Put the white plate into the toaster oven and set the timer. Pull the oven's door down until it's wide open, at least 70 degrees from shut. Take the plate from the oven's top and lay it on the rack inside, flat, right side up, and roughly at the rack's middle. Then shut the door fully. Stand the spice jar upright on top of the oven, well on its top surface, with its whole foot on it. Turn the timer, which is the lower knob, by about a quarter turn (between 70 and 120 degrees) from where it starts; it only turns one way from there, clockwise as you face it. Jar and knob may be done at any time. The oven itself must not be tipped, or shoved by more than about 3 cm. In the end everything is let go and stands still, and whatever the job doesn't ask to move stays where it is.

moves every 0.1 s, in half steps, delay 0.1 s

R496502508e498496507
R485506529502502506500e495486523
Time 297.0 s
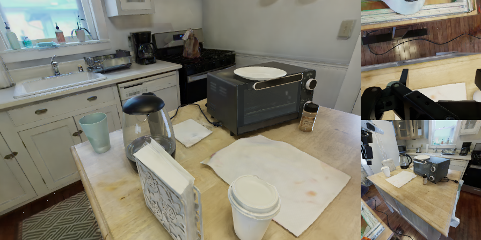C529 R610537310495594467415479453088e668450230

R471512561506504511500e488472549
R456520603510508518500e479458579
R446530640512512521500e465446612
R443544675514516521500e448438641
R450558702517520517500e431438664
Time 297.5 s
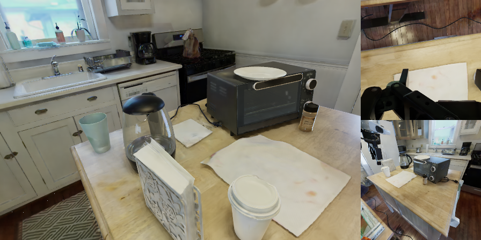C529 R604541328483596476414474456088e665445241

R467576726523524511500e413444679
R491588739527526503500e397456683
R518594744532526495500e385472678
R542594740536524487500e379488668
R561586727538522480500e378504653
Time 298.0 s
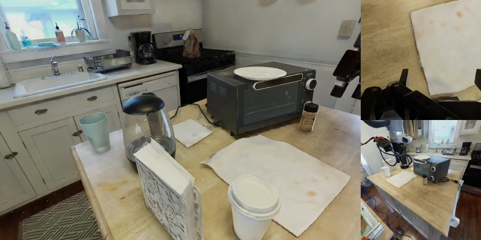C529 R603556369477597500408478467088e651438267

R571572706539518478500e384514634
R571554677536514477500e398522612
R563538641529508479500e417522589
R546522600520504484500e441520561
R525508563514502491500e461512535
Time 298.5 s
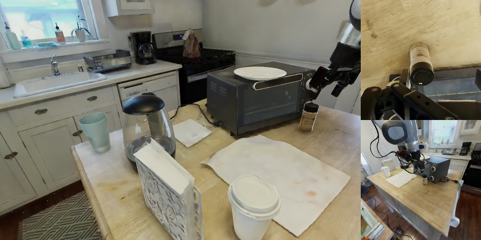C529 R616566398491597521404497473088e636439286

R507498538509500497500
R499494522
R499494515
R500494513
R502494512
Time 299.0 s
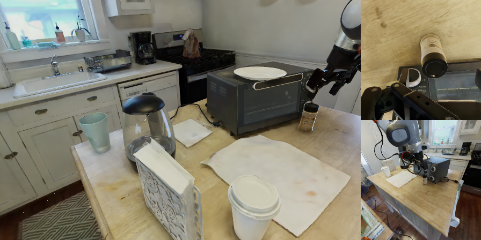C529 R617567401493597524403500474088e633441289

R501496508
R500498506
hold
hold
hold
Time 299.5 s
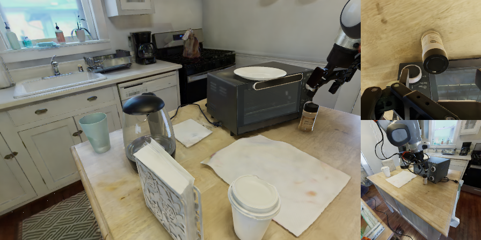C529 R617566403493596525404500473088e632441289

hold
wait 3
R501526502
R501552504
R501576510
R499592515
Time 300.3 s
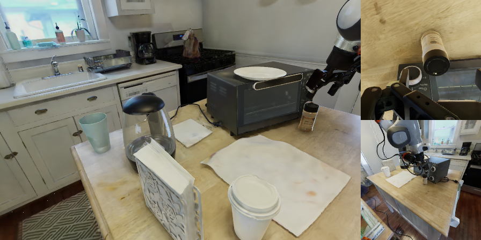C529 R617569403491596526404498474088e630442291

R500596519
R500592525
R500576525
R500560523
R500534517497500499460
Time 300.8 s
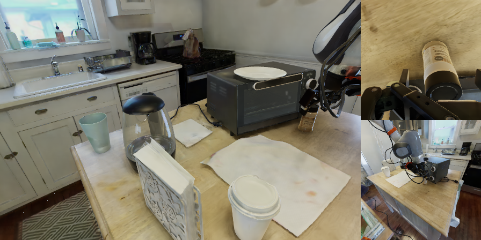C529 R617585405493596525404500474088e620448301

R498516513498500501460
R496504508501500502460
R495500504499500503460
R496498501499500503460
R498500501499500503460
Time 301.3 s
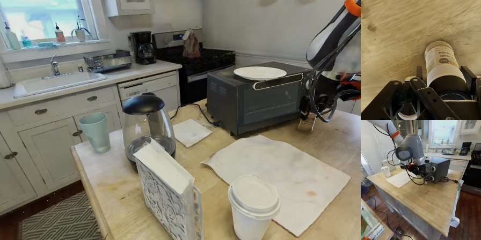C529 R617588407494597525404501473051e618451305

R499500498499500503460
R499500498499500503460
R499500496499498503460
R498500494
R498500494
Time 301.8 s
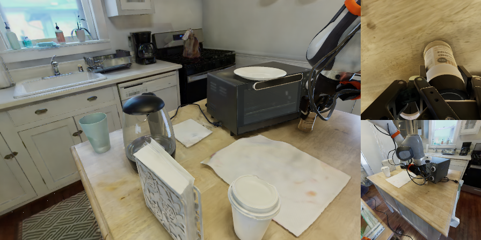C529 R617588408493596525404500473046e619451306

R497500492
R497500492
R499488492
R499476490
R500448487
R501422485
R502398480
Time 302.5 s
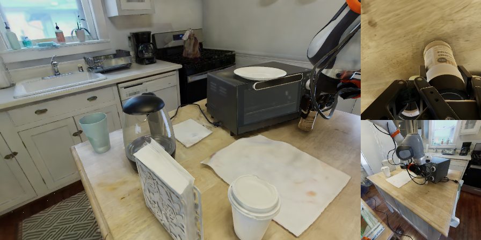C529 R617585409493596525404501472046e620449303

R500386475
R496414472
R496448470
R496478472
R498494477
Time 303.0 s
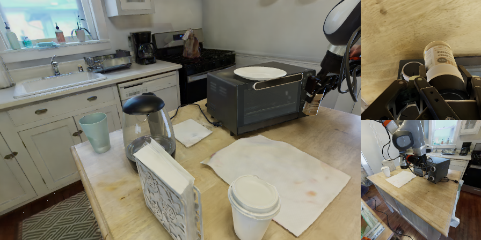C529 R617571408492596526404500472046e626444296

R498498484
R500496487
R499494490
R499492492
R499494496
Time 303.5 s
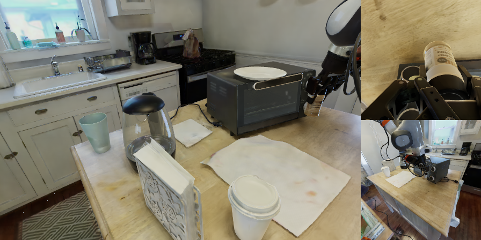C529 R617571406493597525404500473046e627443294

R499494498
hold
hold
hold
hold
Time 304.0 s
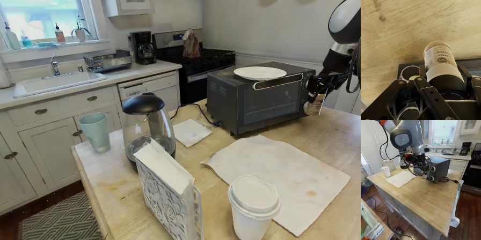C529 R617570405492597525404499473046e629442293

hold
R501472502499484498490
R501442502499468498490
R499412503500454500490
R499392504501448502490
R501384504501444504490
R501384504503442503490
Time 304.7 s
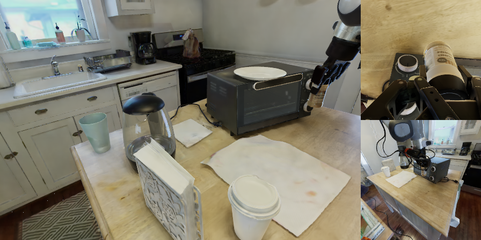C529 R616560405489597522411500454046e634440289

R504388505503442501490
R504392505503442501490
R500400513502442499490
R498406520502442499490
R495420534504440499490
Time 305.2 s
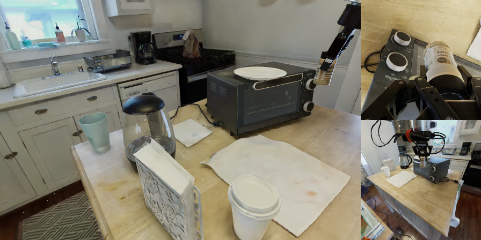C529 R616538404480597516435499424046e642438282

R490432544504440499490
R481450560502442499490
R473466575502442499490
R466486595501442497490
R462502609501442497490
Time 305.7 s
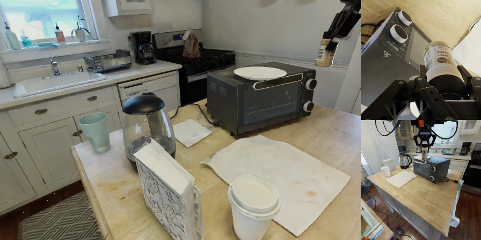C529 R615526409474596508466499406046e638440287

R460514620501442496490
R458522627502442495490
R455528630503440497490
R453530627501442497490
R462530603500454500490
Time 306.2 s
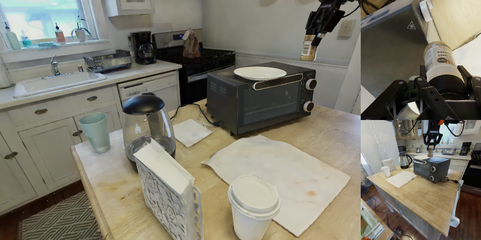C529 R610526425475597500499500400046e626449304

R465532593501458502490
R466532584501462504490
R466530578501464504490
R469528564501472504490
R471536550500476506490
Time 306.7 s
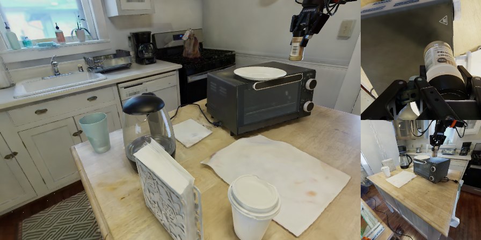C529 R607528435478597495519499402046e621459318

R473542539500480506490
R477544531501484508490
R478544527501486508490
R477542525501486508490
R476540523501486510490
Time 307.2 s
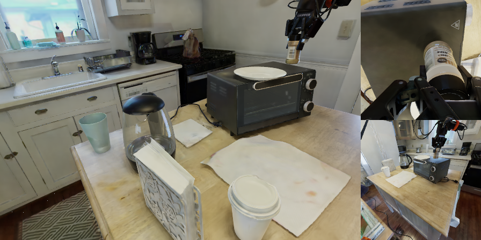C529 R606532437479598493526498403046e621464323

R476540523501486510490
R478536523501488510490
R479532524501490510490
R479526524501492510490
R477524525501494510490
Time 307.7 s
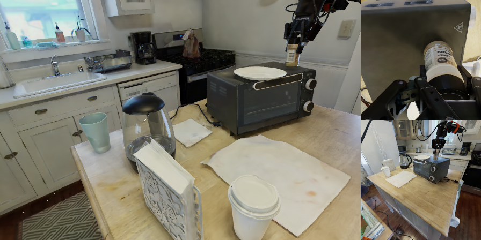C529 R606534437479597492529498404046e621465324

R476524523501494510490
R478524521501494510490
R483524519500494506490
R490516514
R494508508
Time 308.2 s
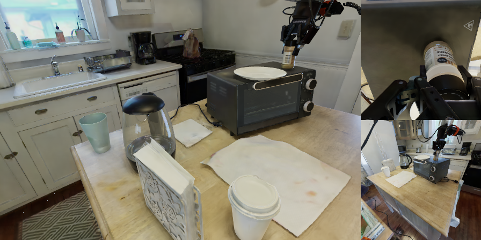C529 R604537440476597491532499405046e621467326

R497500503
hold
R499500496
R500500494
R500500494
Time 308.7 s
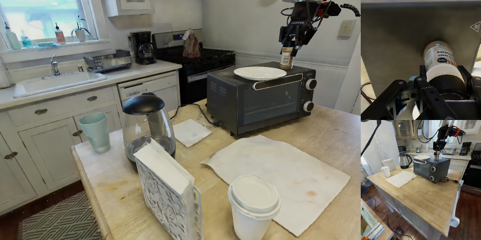C529 R604537441476597492532500405046e621469327

R501500496500502500526
R501500496500502500526
R501500496500502500526
R501500496500502500519
R501500496500502500509
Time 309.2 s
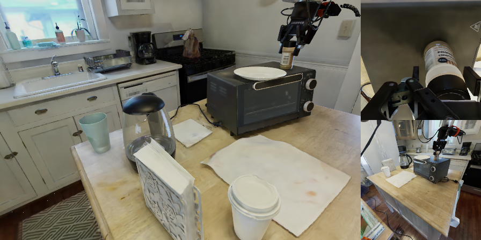C529 R604537441476597492532500405072e621469327

R501500496
R501500496
R499498496
R499496496
R497494499
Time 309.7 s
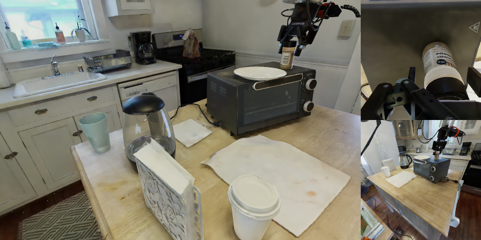C529 R604537441476597491532499405072e621468327

R498494501
R501498502
R476488492
R452478483
R454478482
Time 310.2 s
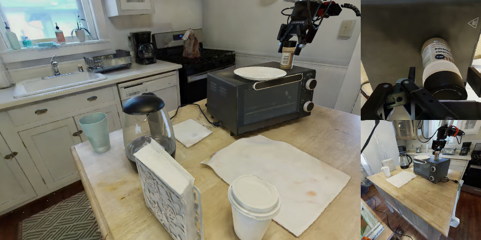C529 R602536440475596491532500405072e621467325

R460480465504498494494
R474484450509498490494
R497494427514500485482
R512498407519500481487
R519502404517498483490
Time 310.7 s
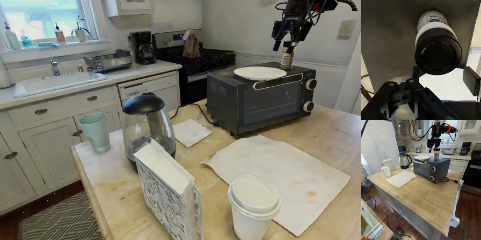C529 R595533432481598498532504405053e618458314

R525506396516498486489
R527510401517498488489
R528510412517498488492
R522504431514498491500
R519502445511498494500
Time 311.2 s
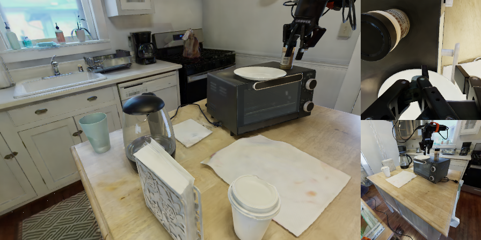C529 R597536416490599507533510406041e623445297

R518502462511498494500
R520502472509500495500
R519500481509500495500
R517496488509500495500
R517494494509500495500
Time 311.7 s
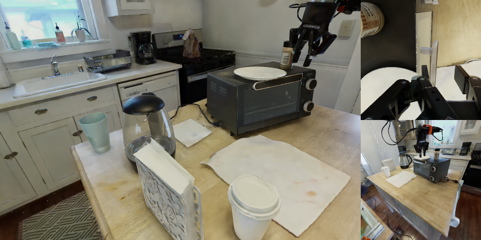C529 R599539408492599510535512407041e629441289

R516492497509500495500
R516492498509502495500
R515490501509502495500
R515486505507502495500
R512484511507500495500
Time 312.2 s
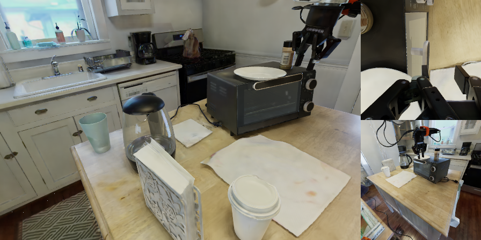C529 R599541405493599512535513407041e632440287

R512482517505500496500
R513482519505502496500
R514482521505502496500
R514482521505502496500
R511482519506500498500
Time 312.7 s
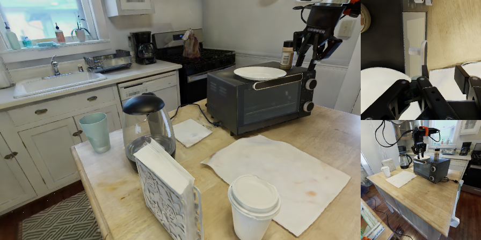C529 R600540405493599512535514407041e633440286

R508484516
R504490511
R502496506
hold
hold
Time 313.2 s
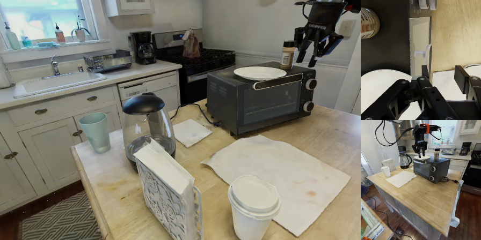C529 R601538407494599515535516408041e633440286

hold
R492524507499502498500
R483546512
R479558514
R472566512500504500500
R471564508
R472558506
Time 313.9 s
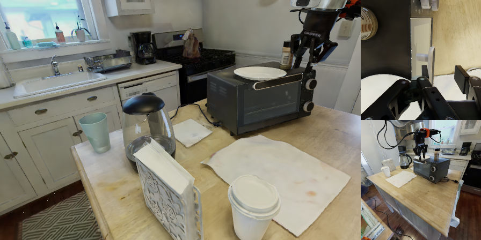C529 R599545408496599515535515407041e629441289

R475554502
R477550502
R484538491501502504500
R490528482505502502500
R494520464511502500500
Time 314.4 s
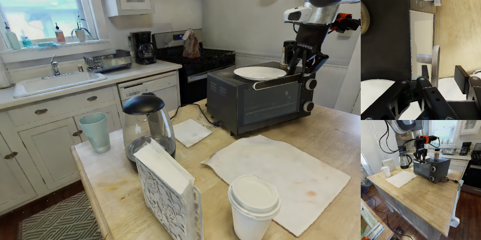C529 R597552409497599516534516407041e626442291

R498516448516502497500
R504516427521504495500
R507514411527504497500
R510522395527504499500
R509530387527506499500
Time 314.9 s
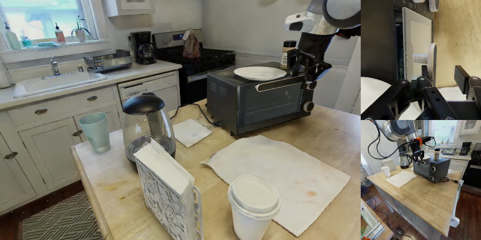C529 R599555402507595532533528410041e632440285

R508538385528506501500
R508542391530508500500
R516546401529510498500
R522550412529510498500
R524554424529512498500
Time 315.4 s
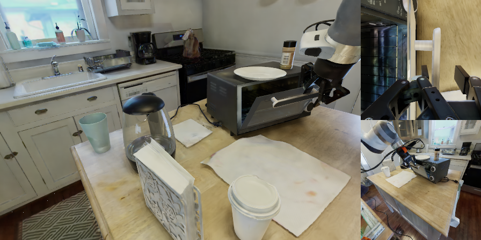C529 R601564385513586550532544416041e641438279

R525558434530514496500
R525562445530516496495
R526564455532516493495
R523568469530514496493
R519570476527512499500
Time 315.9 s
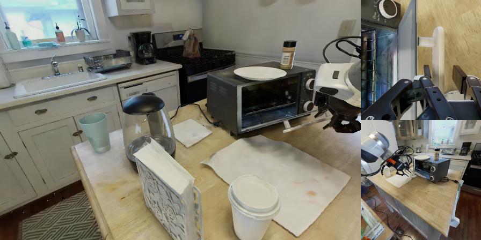C529 R604575374518575563528557423036e638438278

R514568486525510500494
R510566492525508500500
R508558499523506500495
R506554504523506500500
R505542507519504500500
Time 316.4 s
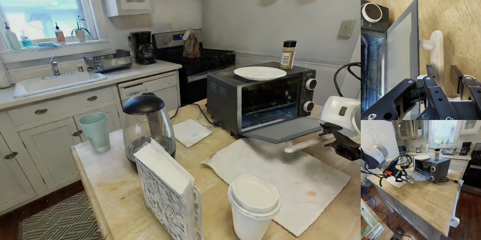C529 R606587369520566572524568431028e627440285

R503534509516504498500
R499516509512502498500
R498500505508502499500
R495488493506500498500
R496478482
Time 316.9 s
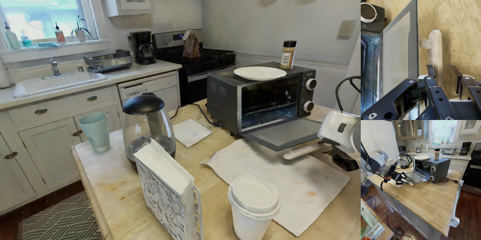C529 R606592368520562576523572435027e620443288

R496468472
R499460460
R504464464503504497500
R510468475502504495500
R516476486502504495500
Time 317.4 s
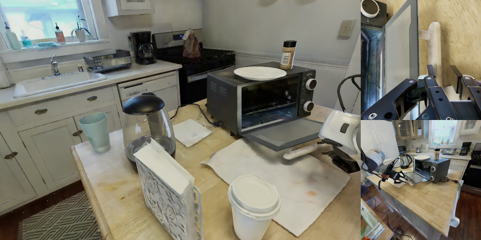C529 R602590365519562576522573435027e622442286

R518482491502502495500
R518486491502502493500
R517488494502502493500
R515488495502502495500
R507490495
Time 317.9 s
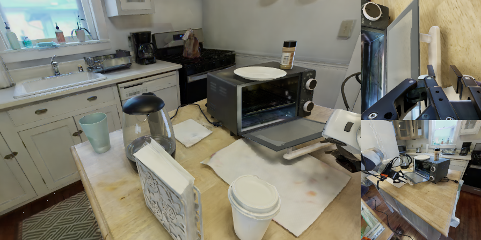C529 R604588364521561577523573436027e624440284

R503494497
hold
hold
hold
hold
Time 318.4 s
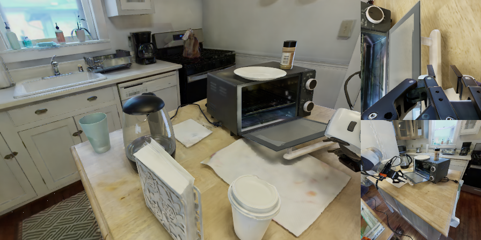C529 R605587363521560577523573436027e627440282

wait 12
R496460499508502510500
R490418495517502517500
R468392505523502524495
R450378509525502527495
R429386521521502524500
R413398531518500521500
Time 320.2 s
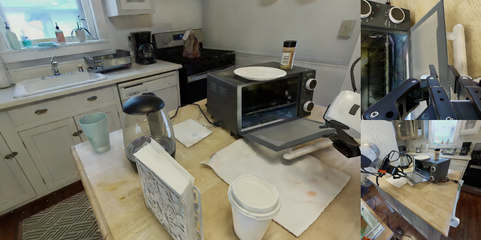C529 R598572367516553583513582445022e634438276

R400408542515500518500
R393416551514500516500
R390420556514500514500
R389424558513500512500
R397430564512500511500
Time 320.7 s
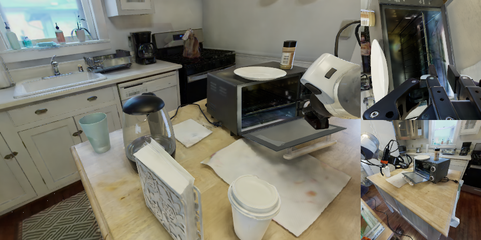C529 R580555376511546588502588453022e636437273

R405434567512500511500
R434436576512500509500
R459438582509500507500
R480460562505500502500
R491480541
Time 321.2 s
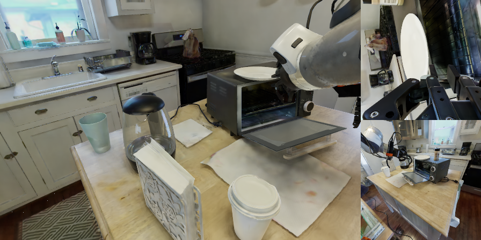C529 R568541389509539591496592461022e633438275

R495498521
R493506511
R492508507
R492506507
R494506506
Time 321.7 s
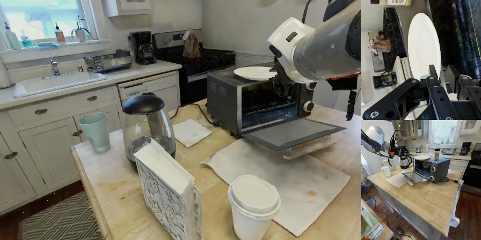C529 R568540390510539592496592461022e632438276

R493504505
R494502502
R496500501
hold
hold
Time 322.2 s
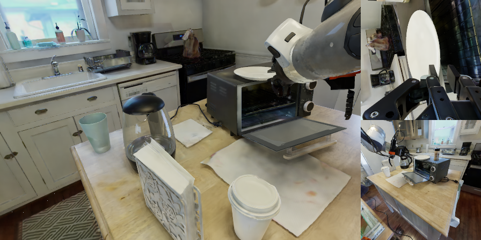C529 R568541391508540591497592460022e632438277

hold
hold
R500508517
R501514532
R500516536
R499520539
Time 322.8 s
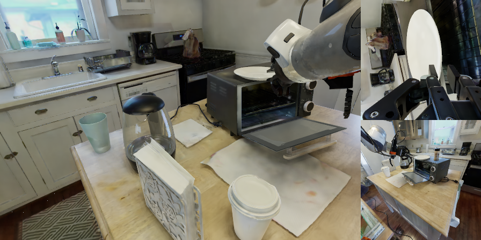C529 R568542394508540591498592460022e630438278

R498518537
R499518532
R502516529
R500514525
R502512523
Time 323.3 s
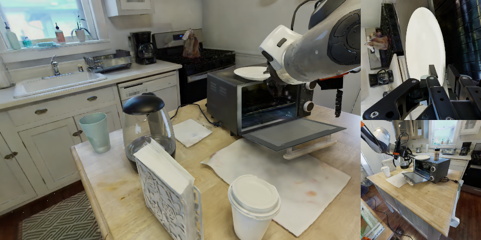C529 R568544399508540591499592460022e626439281

R502512523
R501510521
R502508516
R501506510
R500506506
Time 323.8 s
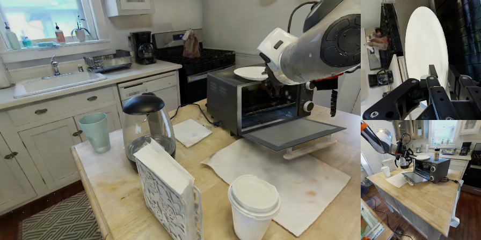C529 R568545402508540591499592460022e624440283

R501504504500502506500
R501504502500502506500
hold
hold
hold
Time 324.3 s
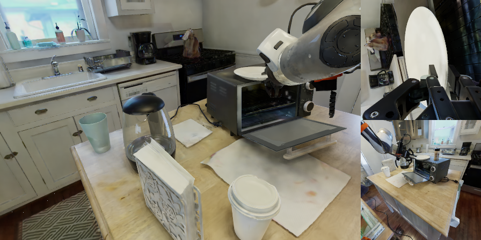C529 R568546403508540591497592460022e624440283

hold
hold
hold
R499500498500500500486
R499502498500500500486
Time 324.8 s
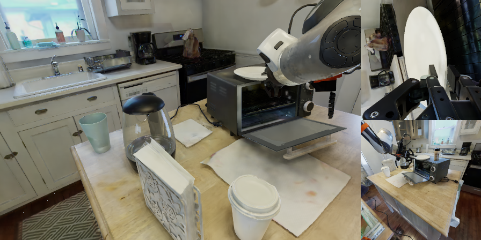C529 R568546403508540591496592460018e624441284

R502502499500500500482
R502502499500500500491
R502500499500500500493
hold
R500496500
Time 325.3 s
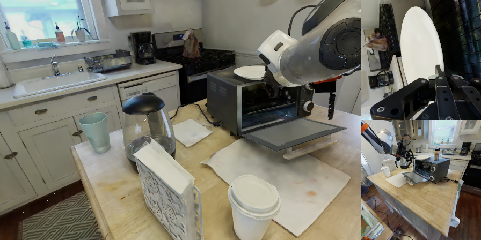C529 R568547402508541591496591460003e623441284

R500494500
R500494500
R500494500
R500494500
R500494500
R500488500
R500480500
R501468497
R503458497
R505464496
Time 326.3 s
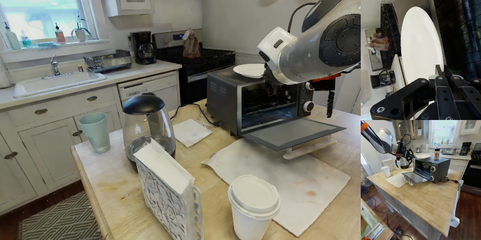C529 R567544403507540592495592461003e624440283

R506476494
R508490493
R509500490496502495496
R509504490496502495496
R509504490496502495496
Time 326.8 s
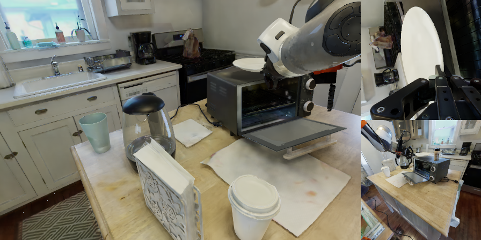C529 R567540404507538592495592462003e626440282

R507504491
R506502494
R504500494
R502498495
hold
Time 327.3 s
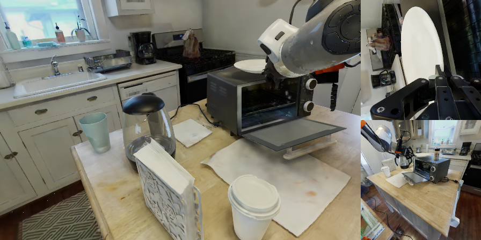C529 R568541403508540591497592460003e627439282

hold
hold
hold
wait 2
R510500473
R521498446
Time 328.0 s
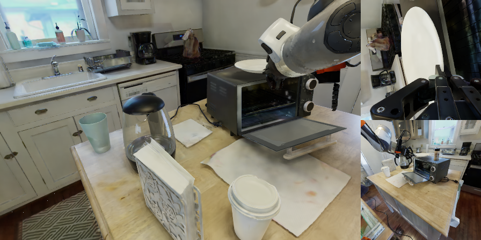C529 R568541402508540591497592460003e629439280

R533496420500500500496
R541490407
R546484403
R548482402501502502496
R539482429
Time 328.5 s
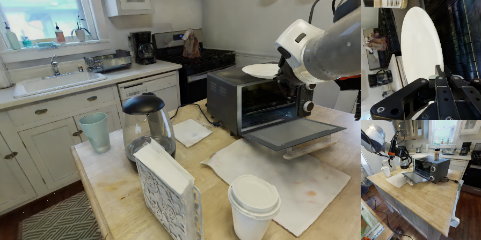C529 R573542389507542591497591458003e636437275

R539482429
R540484427
R542488420
R543502417
R545514418
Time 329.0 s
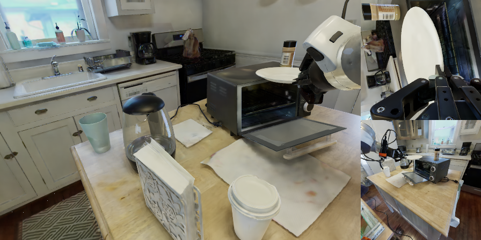C529 R580543373507543590497590457003e648437266

R537512442
R533530461
R527548475
R519548487506502504496
R510562505505500502496
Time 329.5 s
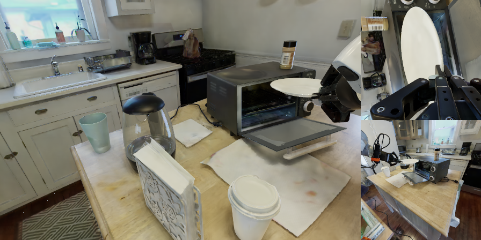C529 R586549364508544589497590456003e653438263

R503572520505500502496
R498574530507500502496
R493576553507500502496
R482574574
R478556571
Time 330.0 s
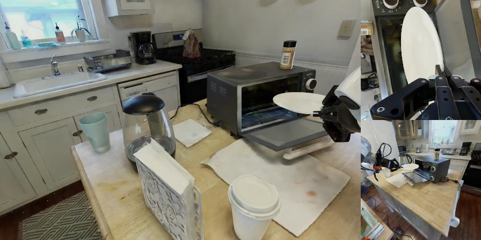C529 R589561364508544590497590456003e643437269

R471544587
R464536597
R464528597
R463526604
R461528607
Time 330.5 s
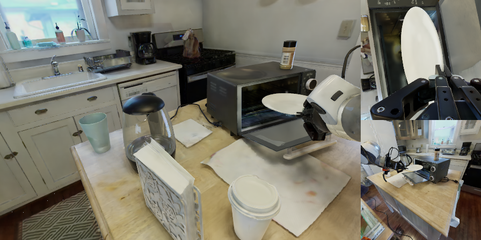C529 R585566376509541591498591459003e628439279

R463528606
R462530609
R461532611
R461532607
R460532609
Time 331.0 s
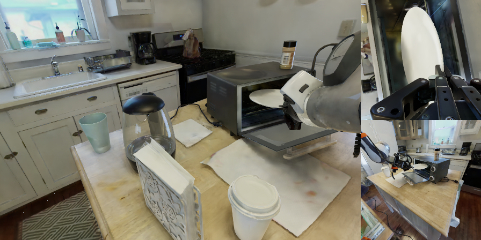C529 R579567393509541591497591459003e618443287

R461534605
R466532595
R469532587
R473532575
R479530567
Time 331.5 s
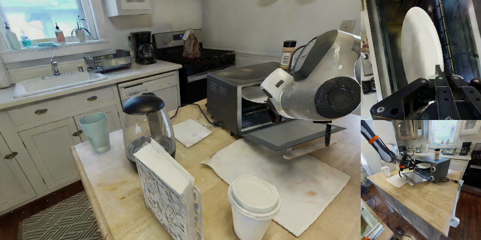C529 R574569407509541591495591459003e611448294

R482528557
R484526550
R489522540
R491524535
R492526532
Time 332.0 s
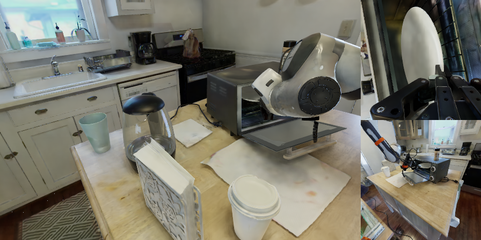C529 R571571413509541591495591460003e607451298

R492528532
R491528535
R493528534
R494526530
R496524525
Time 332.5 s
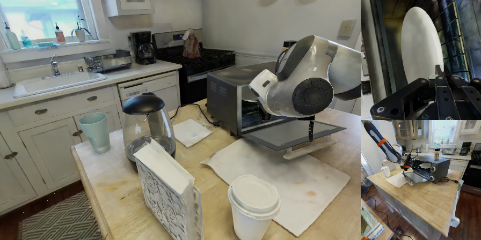C529 R571572415509541591495591460003e606453299

R497522520
R498520518
R498518518
R499516515
R498512511
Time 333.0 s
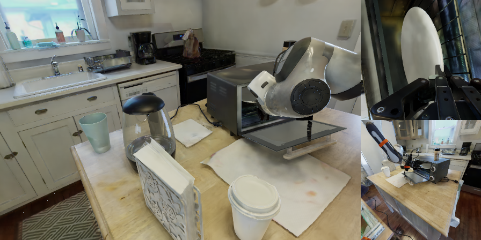C529 R570574417508542591497591459003e605454301

R498508505
R496504501
hold
R499498496
R499496496
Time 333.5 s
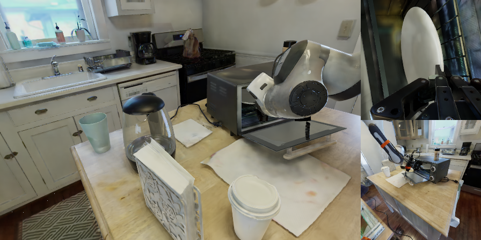C529 R570575418508542591497591458003e604455302

R499496496
R499496496
R499496496
R499496496
R499496496
R499496496
R501496496
R501496497
R501496497
R503496497
R503496497
R503498497
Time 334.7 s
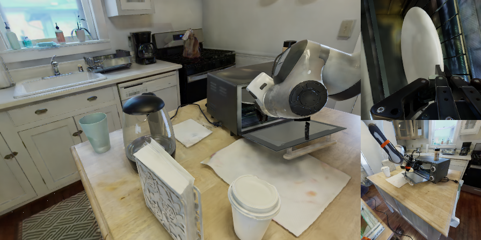C529 R570575418507542591496591458003e604455302

R503500497
R503500497
hold
hold
hold
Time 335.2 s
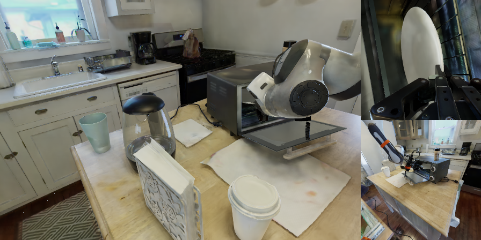C529 R570575418507542591496591458003e604455302

hold
hold
R501498502500500500514
R501496504
R501494504500500500510
R501494504
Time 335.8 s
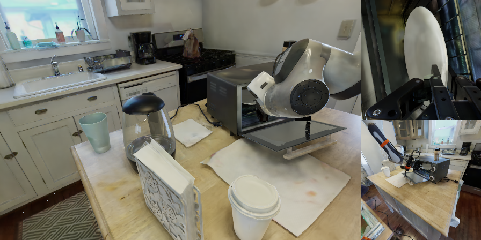C529 R570574418507541591496591459016e604455302

R503500503497500499504
R503500503497500499506
R502500487
R499500473
R499496454
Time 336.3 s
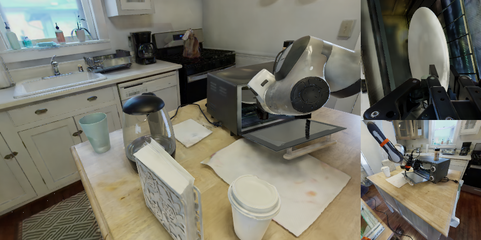C529 R570572417507541591495591459020e605453300

R497492444
R502482427
R505476413
R508478425501504496500
R525482421497504492500
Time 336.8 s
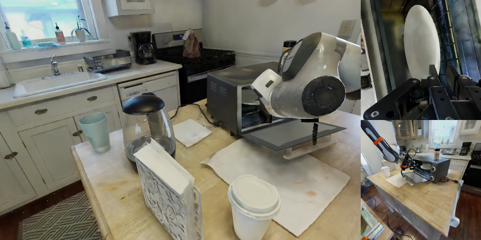C529 R568570407505542591495591458020e608450295

R542488420494504489500
R548492426493504487500
R559496426493502486500
R565498426493502486500
R571500426492502484500
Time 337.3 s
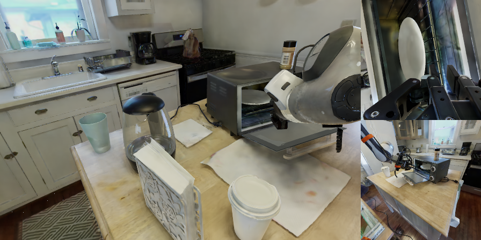C529 R575570393507546589500589454020e616444288

R575500425492502484500
R575500425490502484500
R576498427490502484500
R578498428490504484505
R578496428492504484505
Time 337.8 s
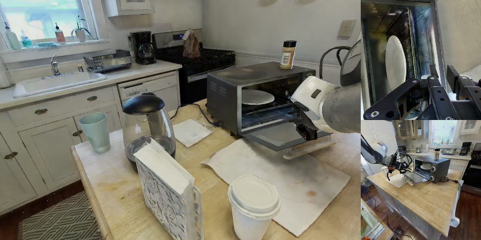C529 R587572379510551585507585448022e626440282

R577496430492504484500
R576506433490502484500
R577514437490502482500
R561510457493502486500
R550526474492504484500
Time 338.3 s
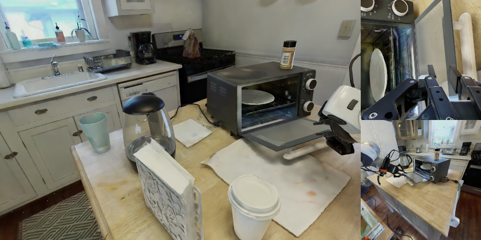C529 R598575366513555582514581443025e634438277

R542544487490504482500
R535566503489504481500
R530586513486504479500
R520576521490504482500
R510558528492504488500
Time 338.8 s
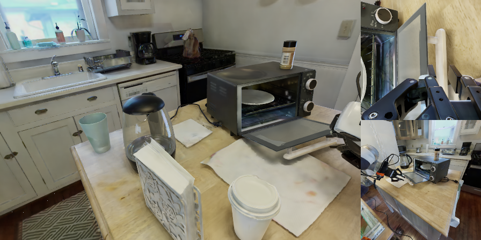C529 R605584361519558579521576439025e630439280

R503546537496502495500
R500540542
R503538545
R506540547
R506538542
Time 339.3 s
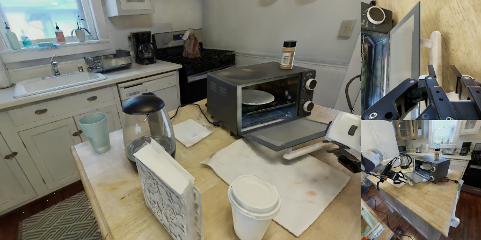C529 R606588365520558579523575439025e622441285

R505536538496504499500
R502518531491502499500
R500502525487502500500
R500478525482500498505
R502456525480498497505
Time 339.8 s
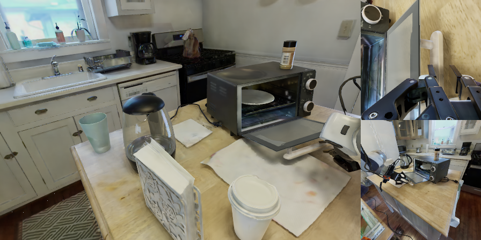C529 R606591368521560577523574437026e620442287

R499436528477498495507
R496416536478498497500
R493404545476498498507
R489398553475496500505
R486398562472492506505
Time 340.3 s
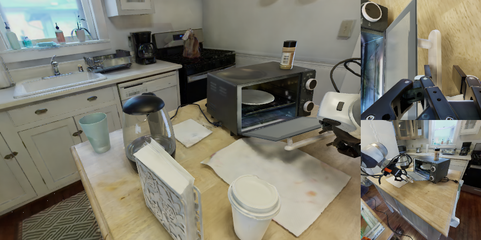C529 R605581370522572566527560425038e633439282

R484400569471488508500
R482406576472486510500
R480410581472486512500
R479420586470486513500
R476426589470486513500
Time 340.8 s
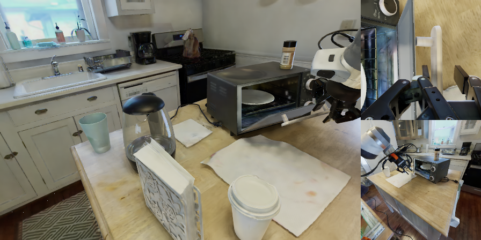C529 R602566378514586550528545415040e644437276

R474436594472486512500
R469442598472486512500
R466452603472488510500
R467462605471490508500
R474476588482492502500
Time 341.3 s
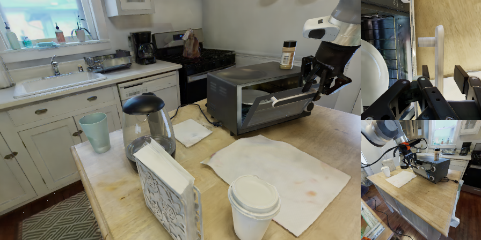C529 R598556390499595531530529409040e643438279

R475484585485492499500
R477492578485494499500
R480494571485496499500
R482496570489496498500
R483498565490496497500
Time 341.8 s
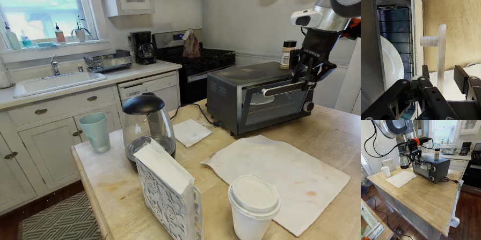C529 R594553399495598520532521408040e633439285

R485500560491498499500
R490502555493498498500
R492504549495498498500
R491504548
R491504546495498498500
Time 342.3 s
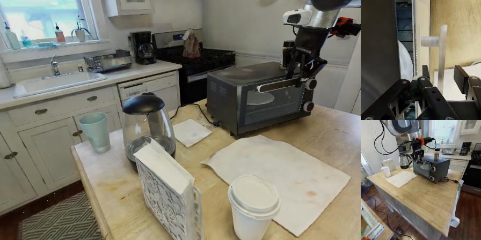C529 R592553404494598516533517407040e627441289

R489506546
R489506542
R491506535
R491506529
R492506524
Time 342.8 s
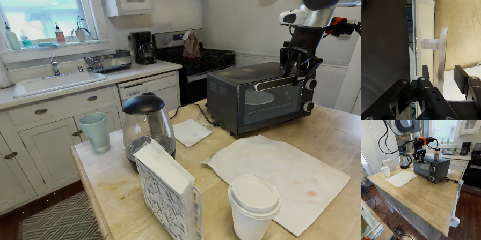C529 R592553407495599515533516407040e624443291

R493506522
R493506522
R494504519
R495504517
R497504510
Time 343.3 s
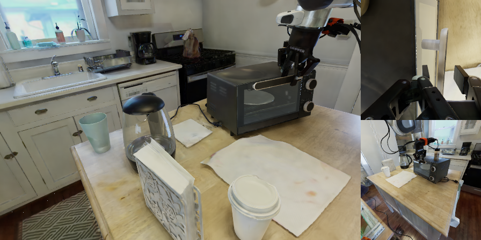C529 R591553409495599514534515407040e622444292

R497502510
R497502510
R497502510
R499496504
R501492502
R501480497
R502468495
R505444490
R506422487
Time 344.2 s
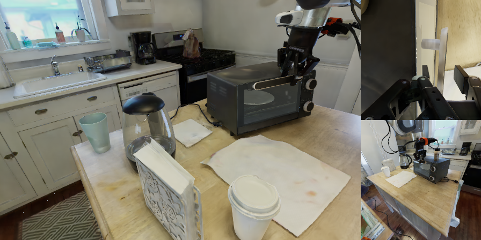C529 R591552409495599513534514407040e623443292

R521434480503512514505
R537458472501524527505
R553484464499532539509
R558500460499536545505
R556506461501534546508
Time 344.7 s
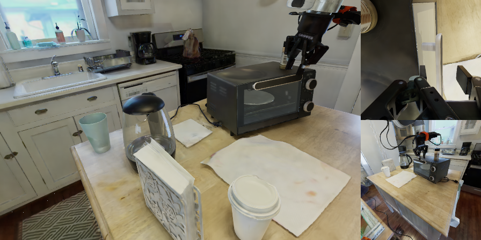C529 R597545409483598514520517403050e629441289

R550508461502534548505
R545508461504532547509
R545508461503534545505
R544512463506536542508
R544514468507536538500
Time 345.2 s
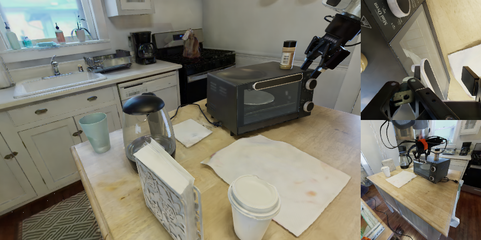C529 R606547406460590520493519402061e637439286

R541522471508538533505
R539526473508540529500
R537534478510544522500
R536540481510546516500
R531548487510548509500
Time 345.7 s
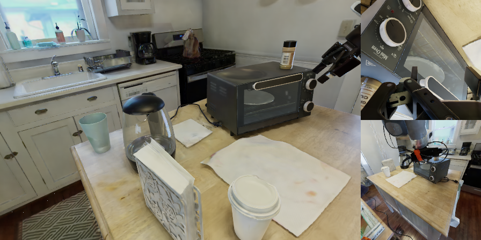C529 R614551407452580536464520409066e640439284

R528556490510548505500
R530564494510550499500
R535572498507552491500
R539578501504554488500
R539576508504554486500
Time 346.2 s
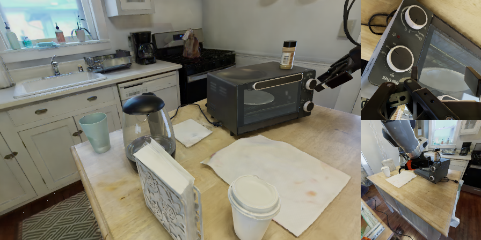C529 R617560409462573557435523427066e633441288

R541574513505554485500
R543572514505556483500
R546572516503556484500
R550570514503556484500
R543564521500540483500e355578528
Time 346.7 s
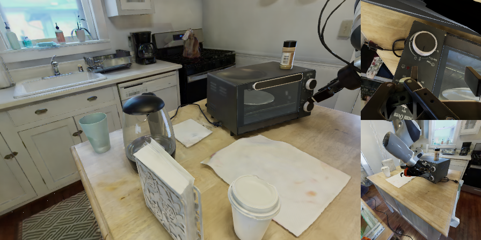C529 R620571413482570569416526452066e617447296

R536556523497524484500e377576524
R526546525495512487500
R523536522497508492500
R524526515496506495500
R522518509497506497500
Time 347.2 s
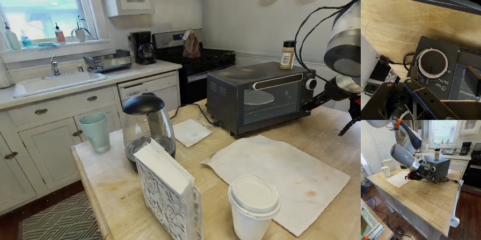C529 R622581419495570571413532462066e599459302

R523514505495506498500e479520507
R520512502495504498500
R519514500495504498500
R519514500495504498500
R518512498495504498500
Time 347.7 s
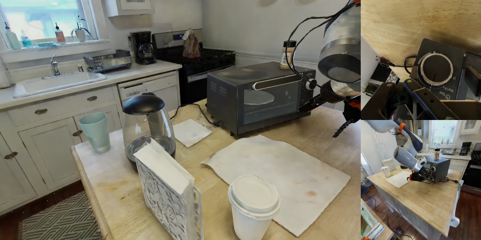C529 R622584422495569572413533463066e594463304

R520506495496504499500
R518502491496504499500
R518498490496504499500
R518496490
R515496488
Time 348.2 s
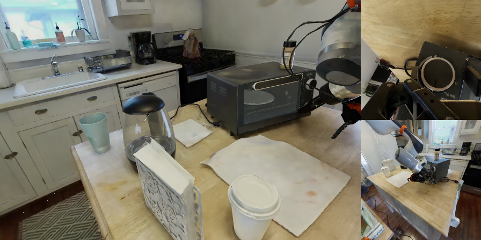C529 R622585423496570572413533463066e593465305

R515496488
R515496488
R513496489
R511496488
R507496489
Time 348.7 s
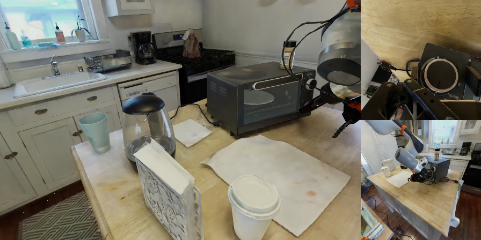C529 R624585423497570571413532464066e593465305

R503496490
R501496491
R497496492
R495494493
R496494495
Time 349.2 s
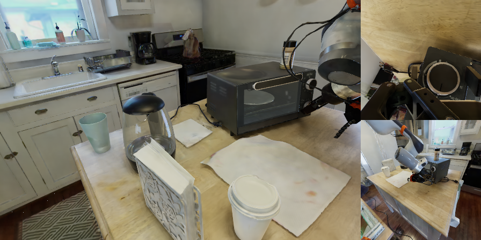C529 R625585422498571570412532464066e594465305

R495496498
R497496497
R497498499
hold
hold
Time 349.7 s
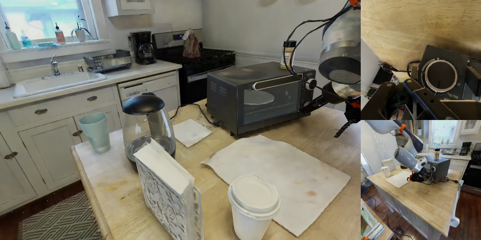C529 R624585421497571570412532464066e594464304

hold
hold
hold
R503502501500498500460
R501502502500500500460
R501502502500500500460
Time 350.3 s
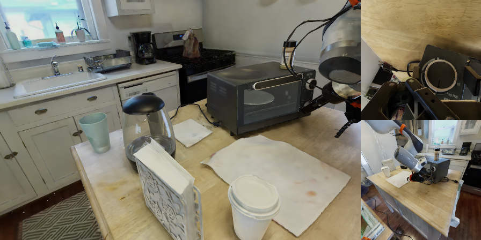C529 R624584421497571570412532464052e594464304

R501502502500500500460
R499502503500500500460
R499502503500500500460
R499502503500500500460
hold
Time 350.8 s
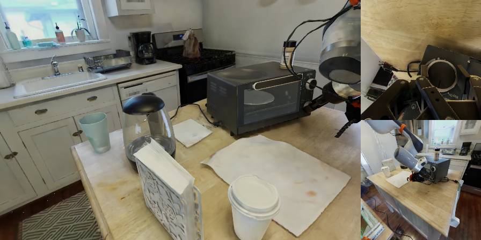C529 R624584421497571570412532464043e595463305

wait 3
R501502502496500508490
R503502501495502515490
R503502501489504529490
R502502499487506541490
R500502500484506550490
R500502500483508555490
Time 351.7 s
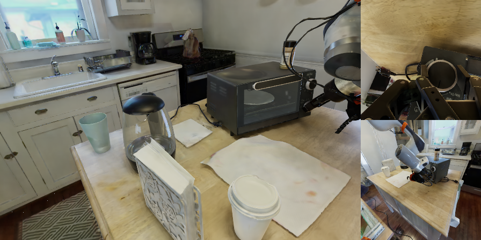C529 R624585421489575566408517465043e602460307

R500502500484508557490
R500502500483508555490
R500502500483508555490
R500500500483508555490
R500500500483510555490
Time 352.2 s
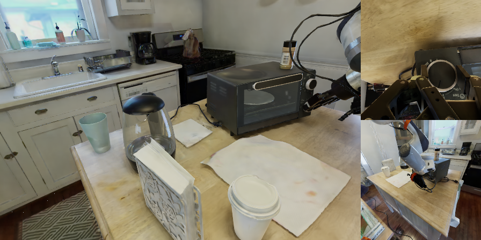C529 R623585421467574559406483469043e615455310

R500500500483510553490
R500500500481510553490
R500500500481510553490
R500498500481510553490
R500498500481508553490
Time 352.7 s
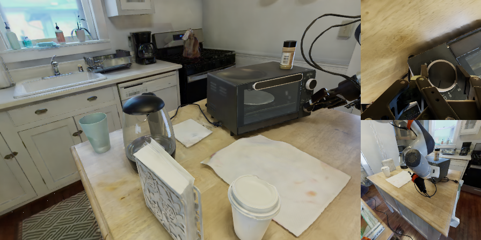C529 R623584421448566554415452477043e622456314

R500498500479508554490
R500498500479508554490
R500498500479508554490
R500498500479508554490
R500496500479508554490
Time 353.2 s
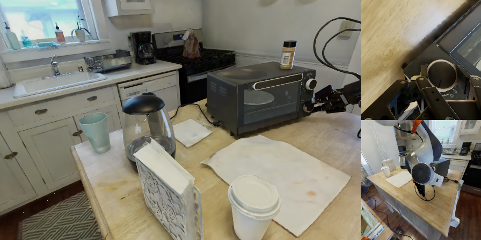C529 R622584421432553550433426487043e627460320

R500496500479508554490
R501496502481506549490
R503496501484506544490
R503498501488504532490
R503498501493504522490
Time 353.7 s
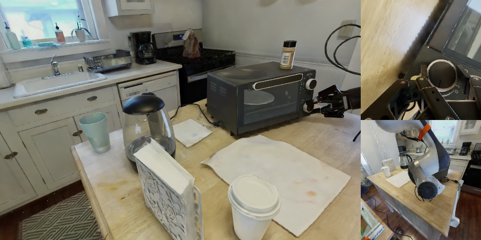C529 R622584421422540548453412497043e631464326

R503498501495502515490
R503498501496502512490
R503498501495502510519
R503498501495502510519
R503498501497502510519
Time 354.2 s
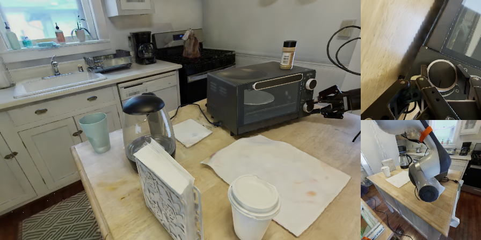C529 R622583421420537548457410498050e632465327

R504504501498502505512
R502512499
R498514501
R496512501
R496508501
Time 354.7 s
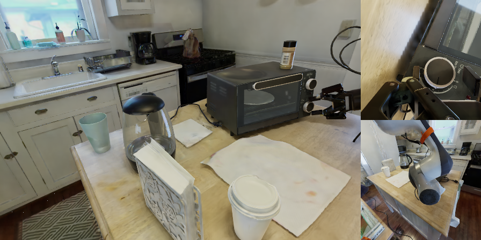C529 R623583421420535548459409499062e633466328

R494504502
R496500501
R496500501
hold
R519492489
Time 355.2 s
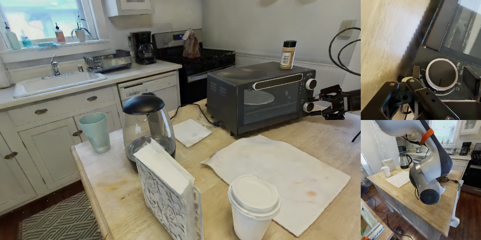C529 R622584421419535548459409499062e633467328

R537484478
R552460467501500491500
R556440455504498486500
R555406445507494476500
R548384438510494469500
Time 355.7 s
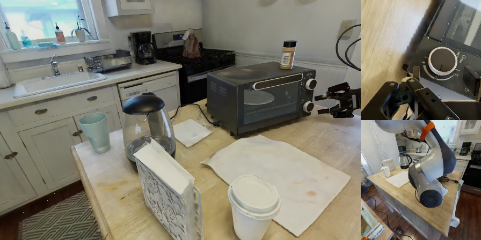C529 R630581420421538548455411498062e634464325

R543370436515494463500
R540366433516494462500
R521402440512494473500
R507440449509496484500
R498476458504496492500
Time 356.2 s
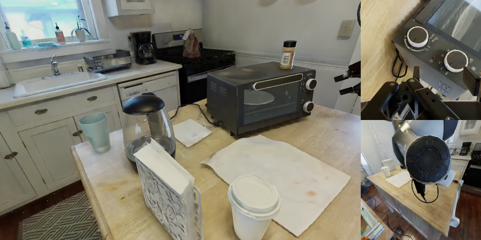C529 R639559414429549550439421491062e637449308

R496500465500496494500
R499506473500496494500
R500504477502496493500
R500498483502498495500
R502492487
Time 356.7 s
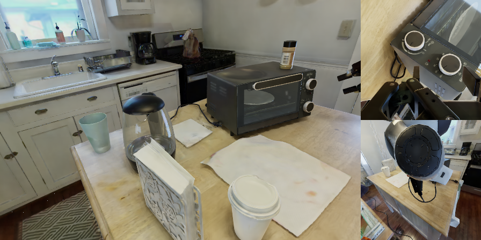C529 R639560411429551549437423490062e638446303

R502490493
R501492497
hold
hold
R501504502
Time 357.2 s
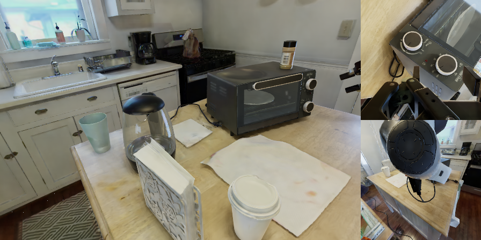C529 R639558410429551550437423489062e639445301

R501504502
R501504502
R501504502
R501504502
R501504502
R501504502
R501504502
R501504502
R501504502
R501504502
R501504502
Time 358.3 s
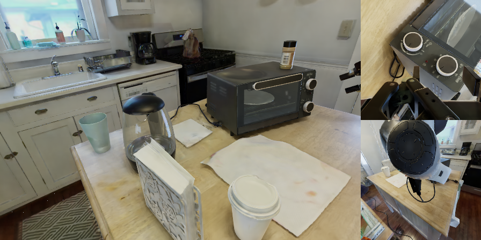C529 R639559409429551549437423489062e639445301

done
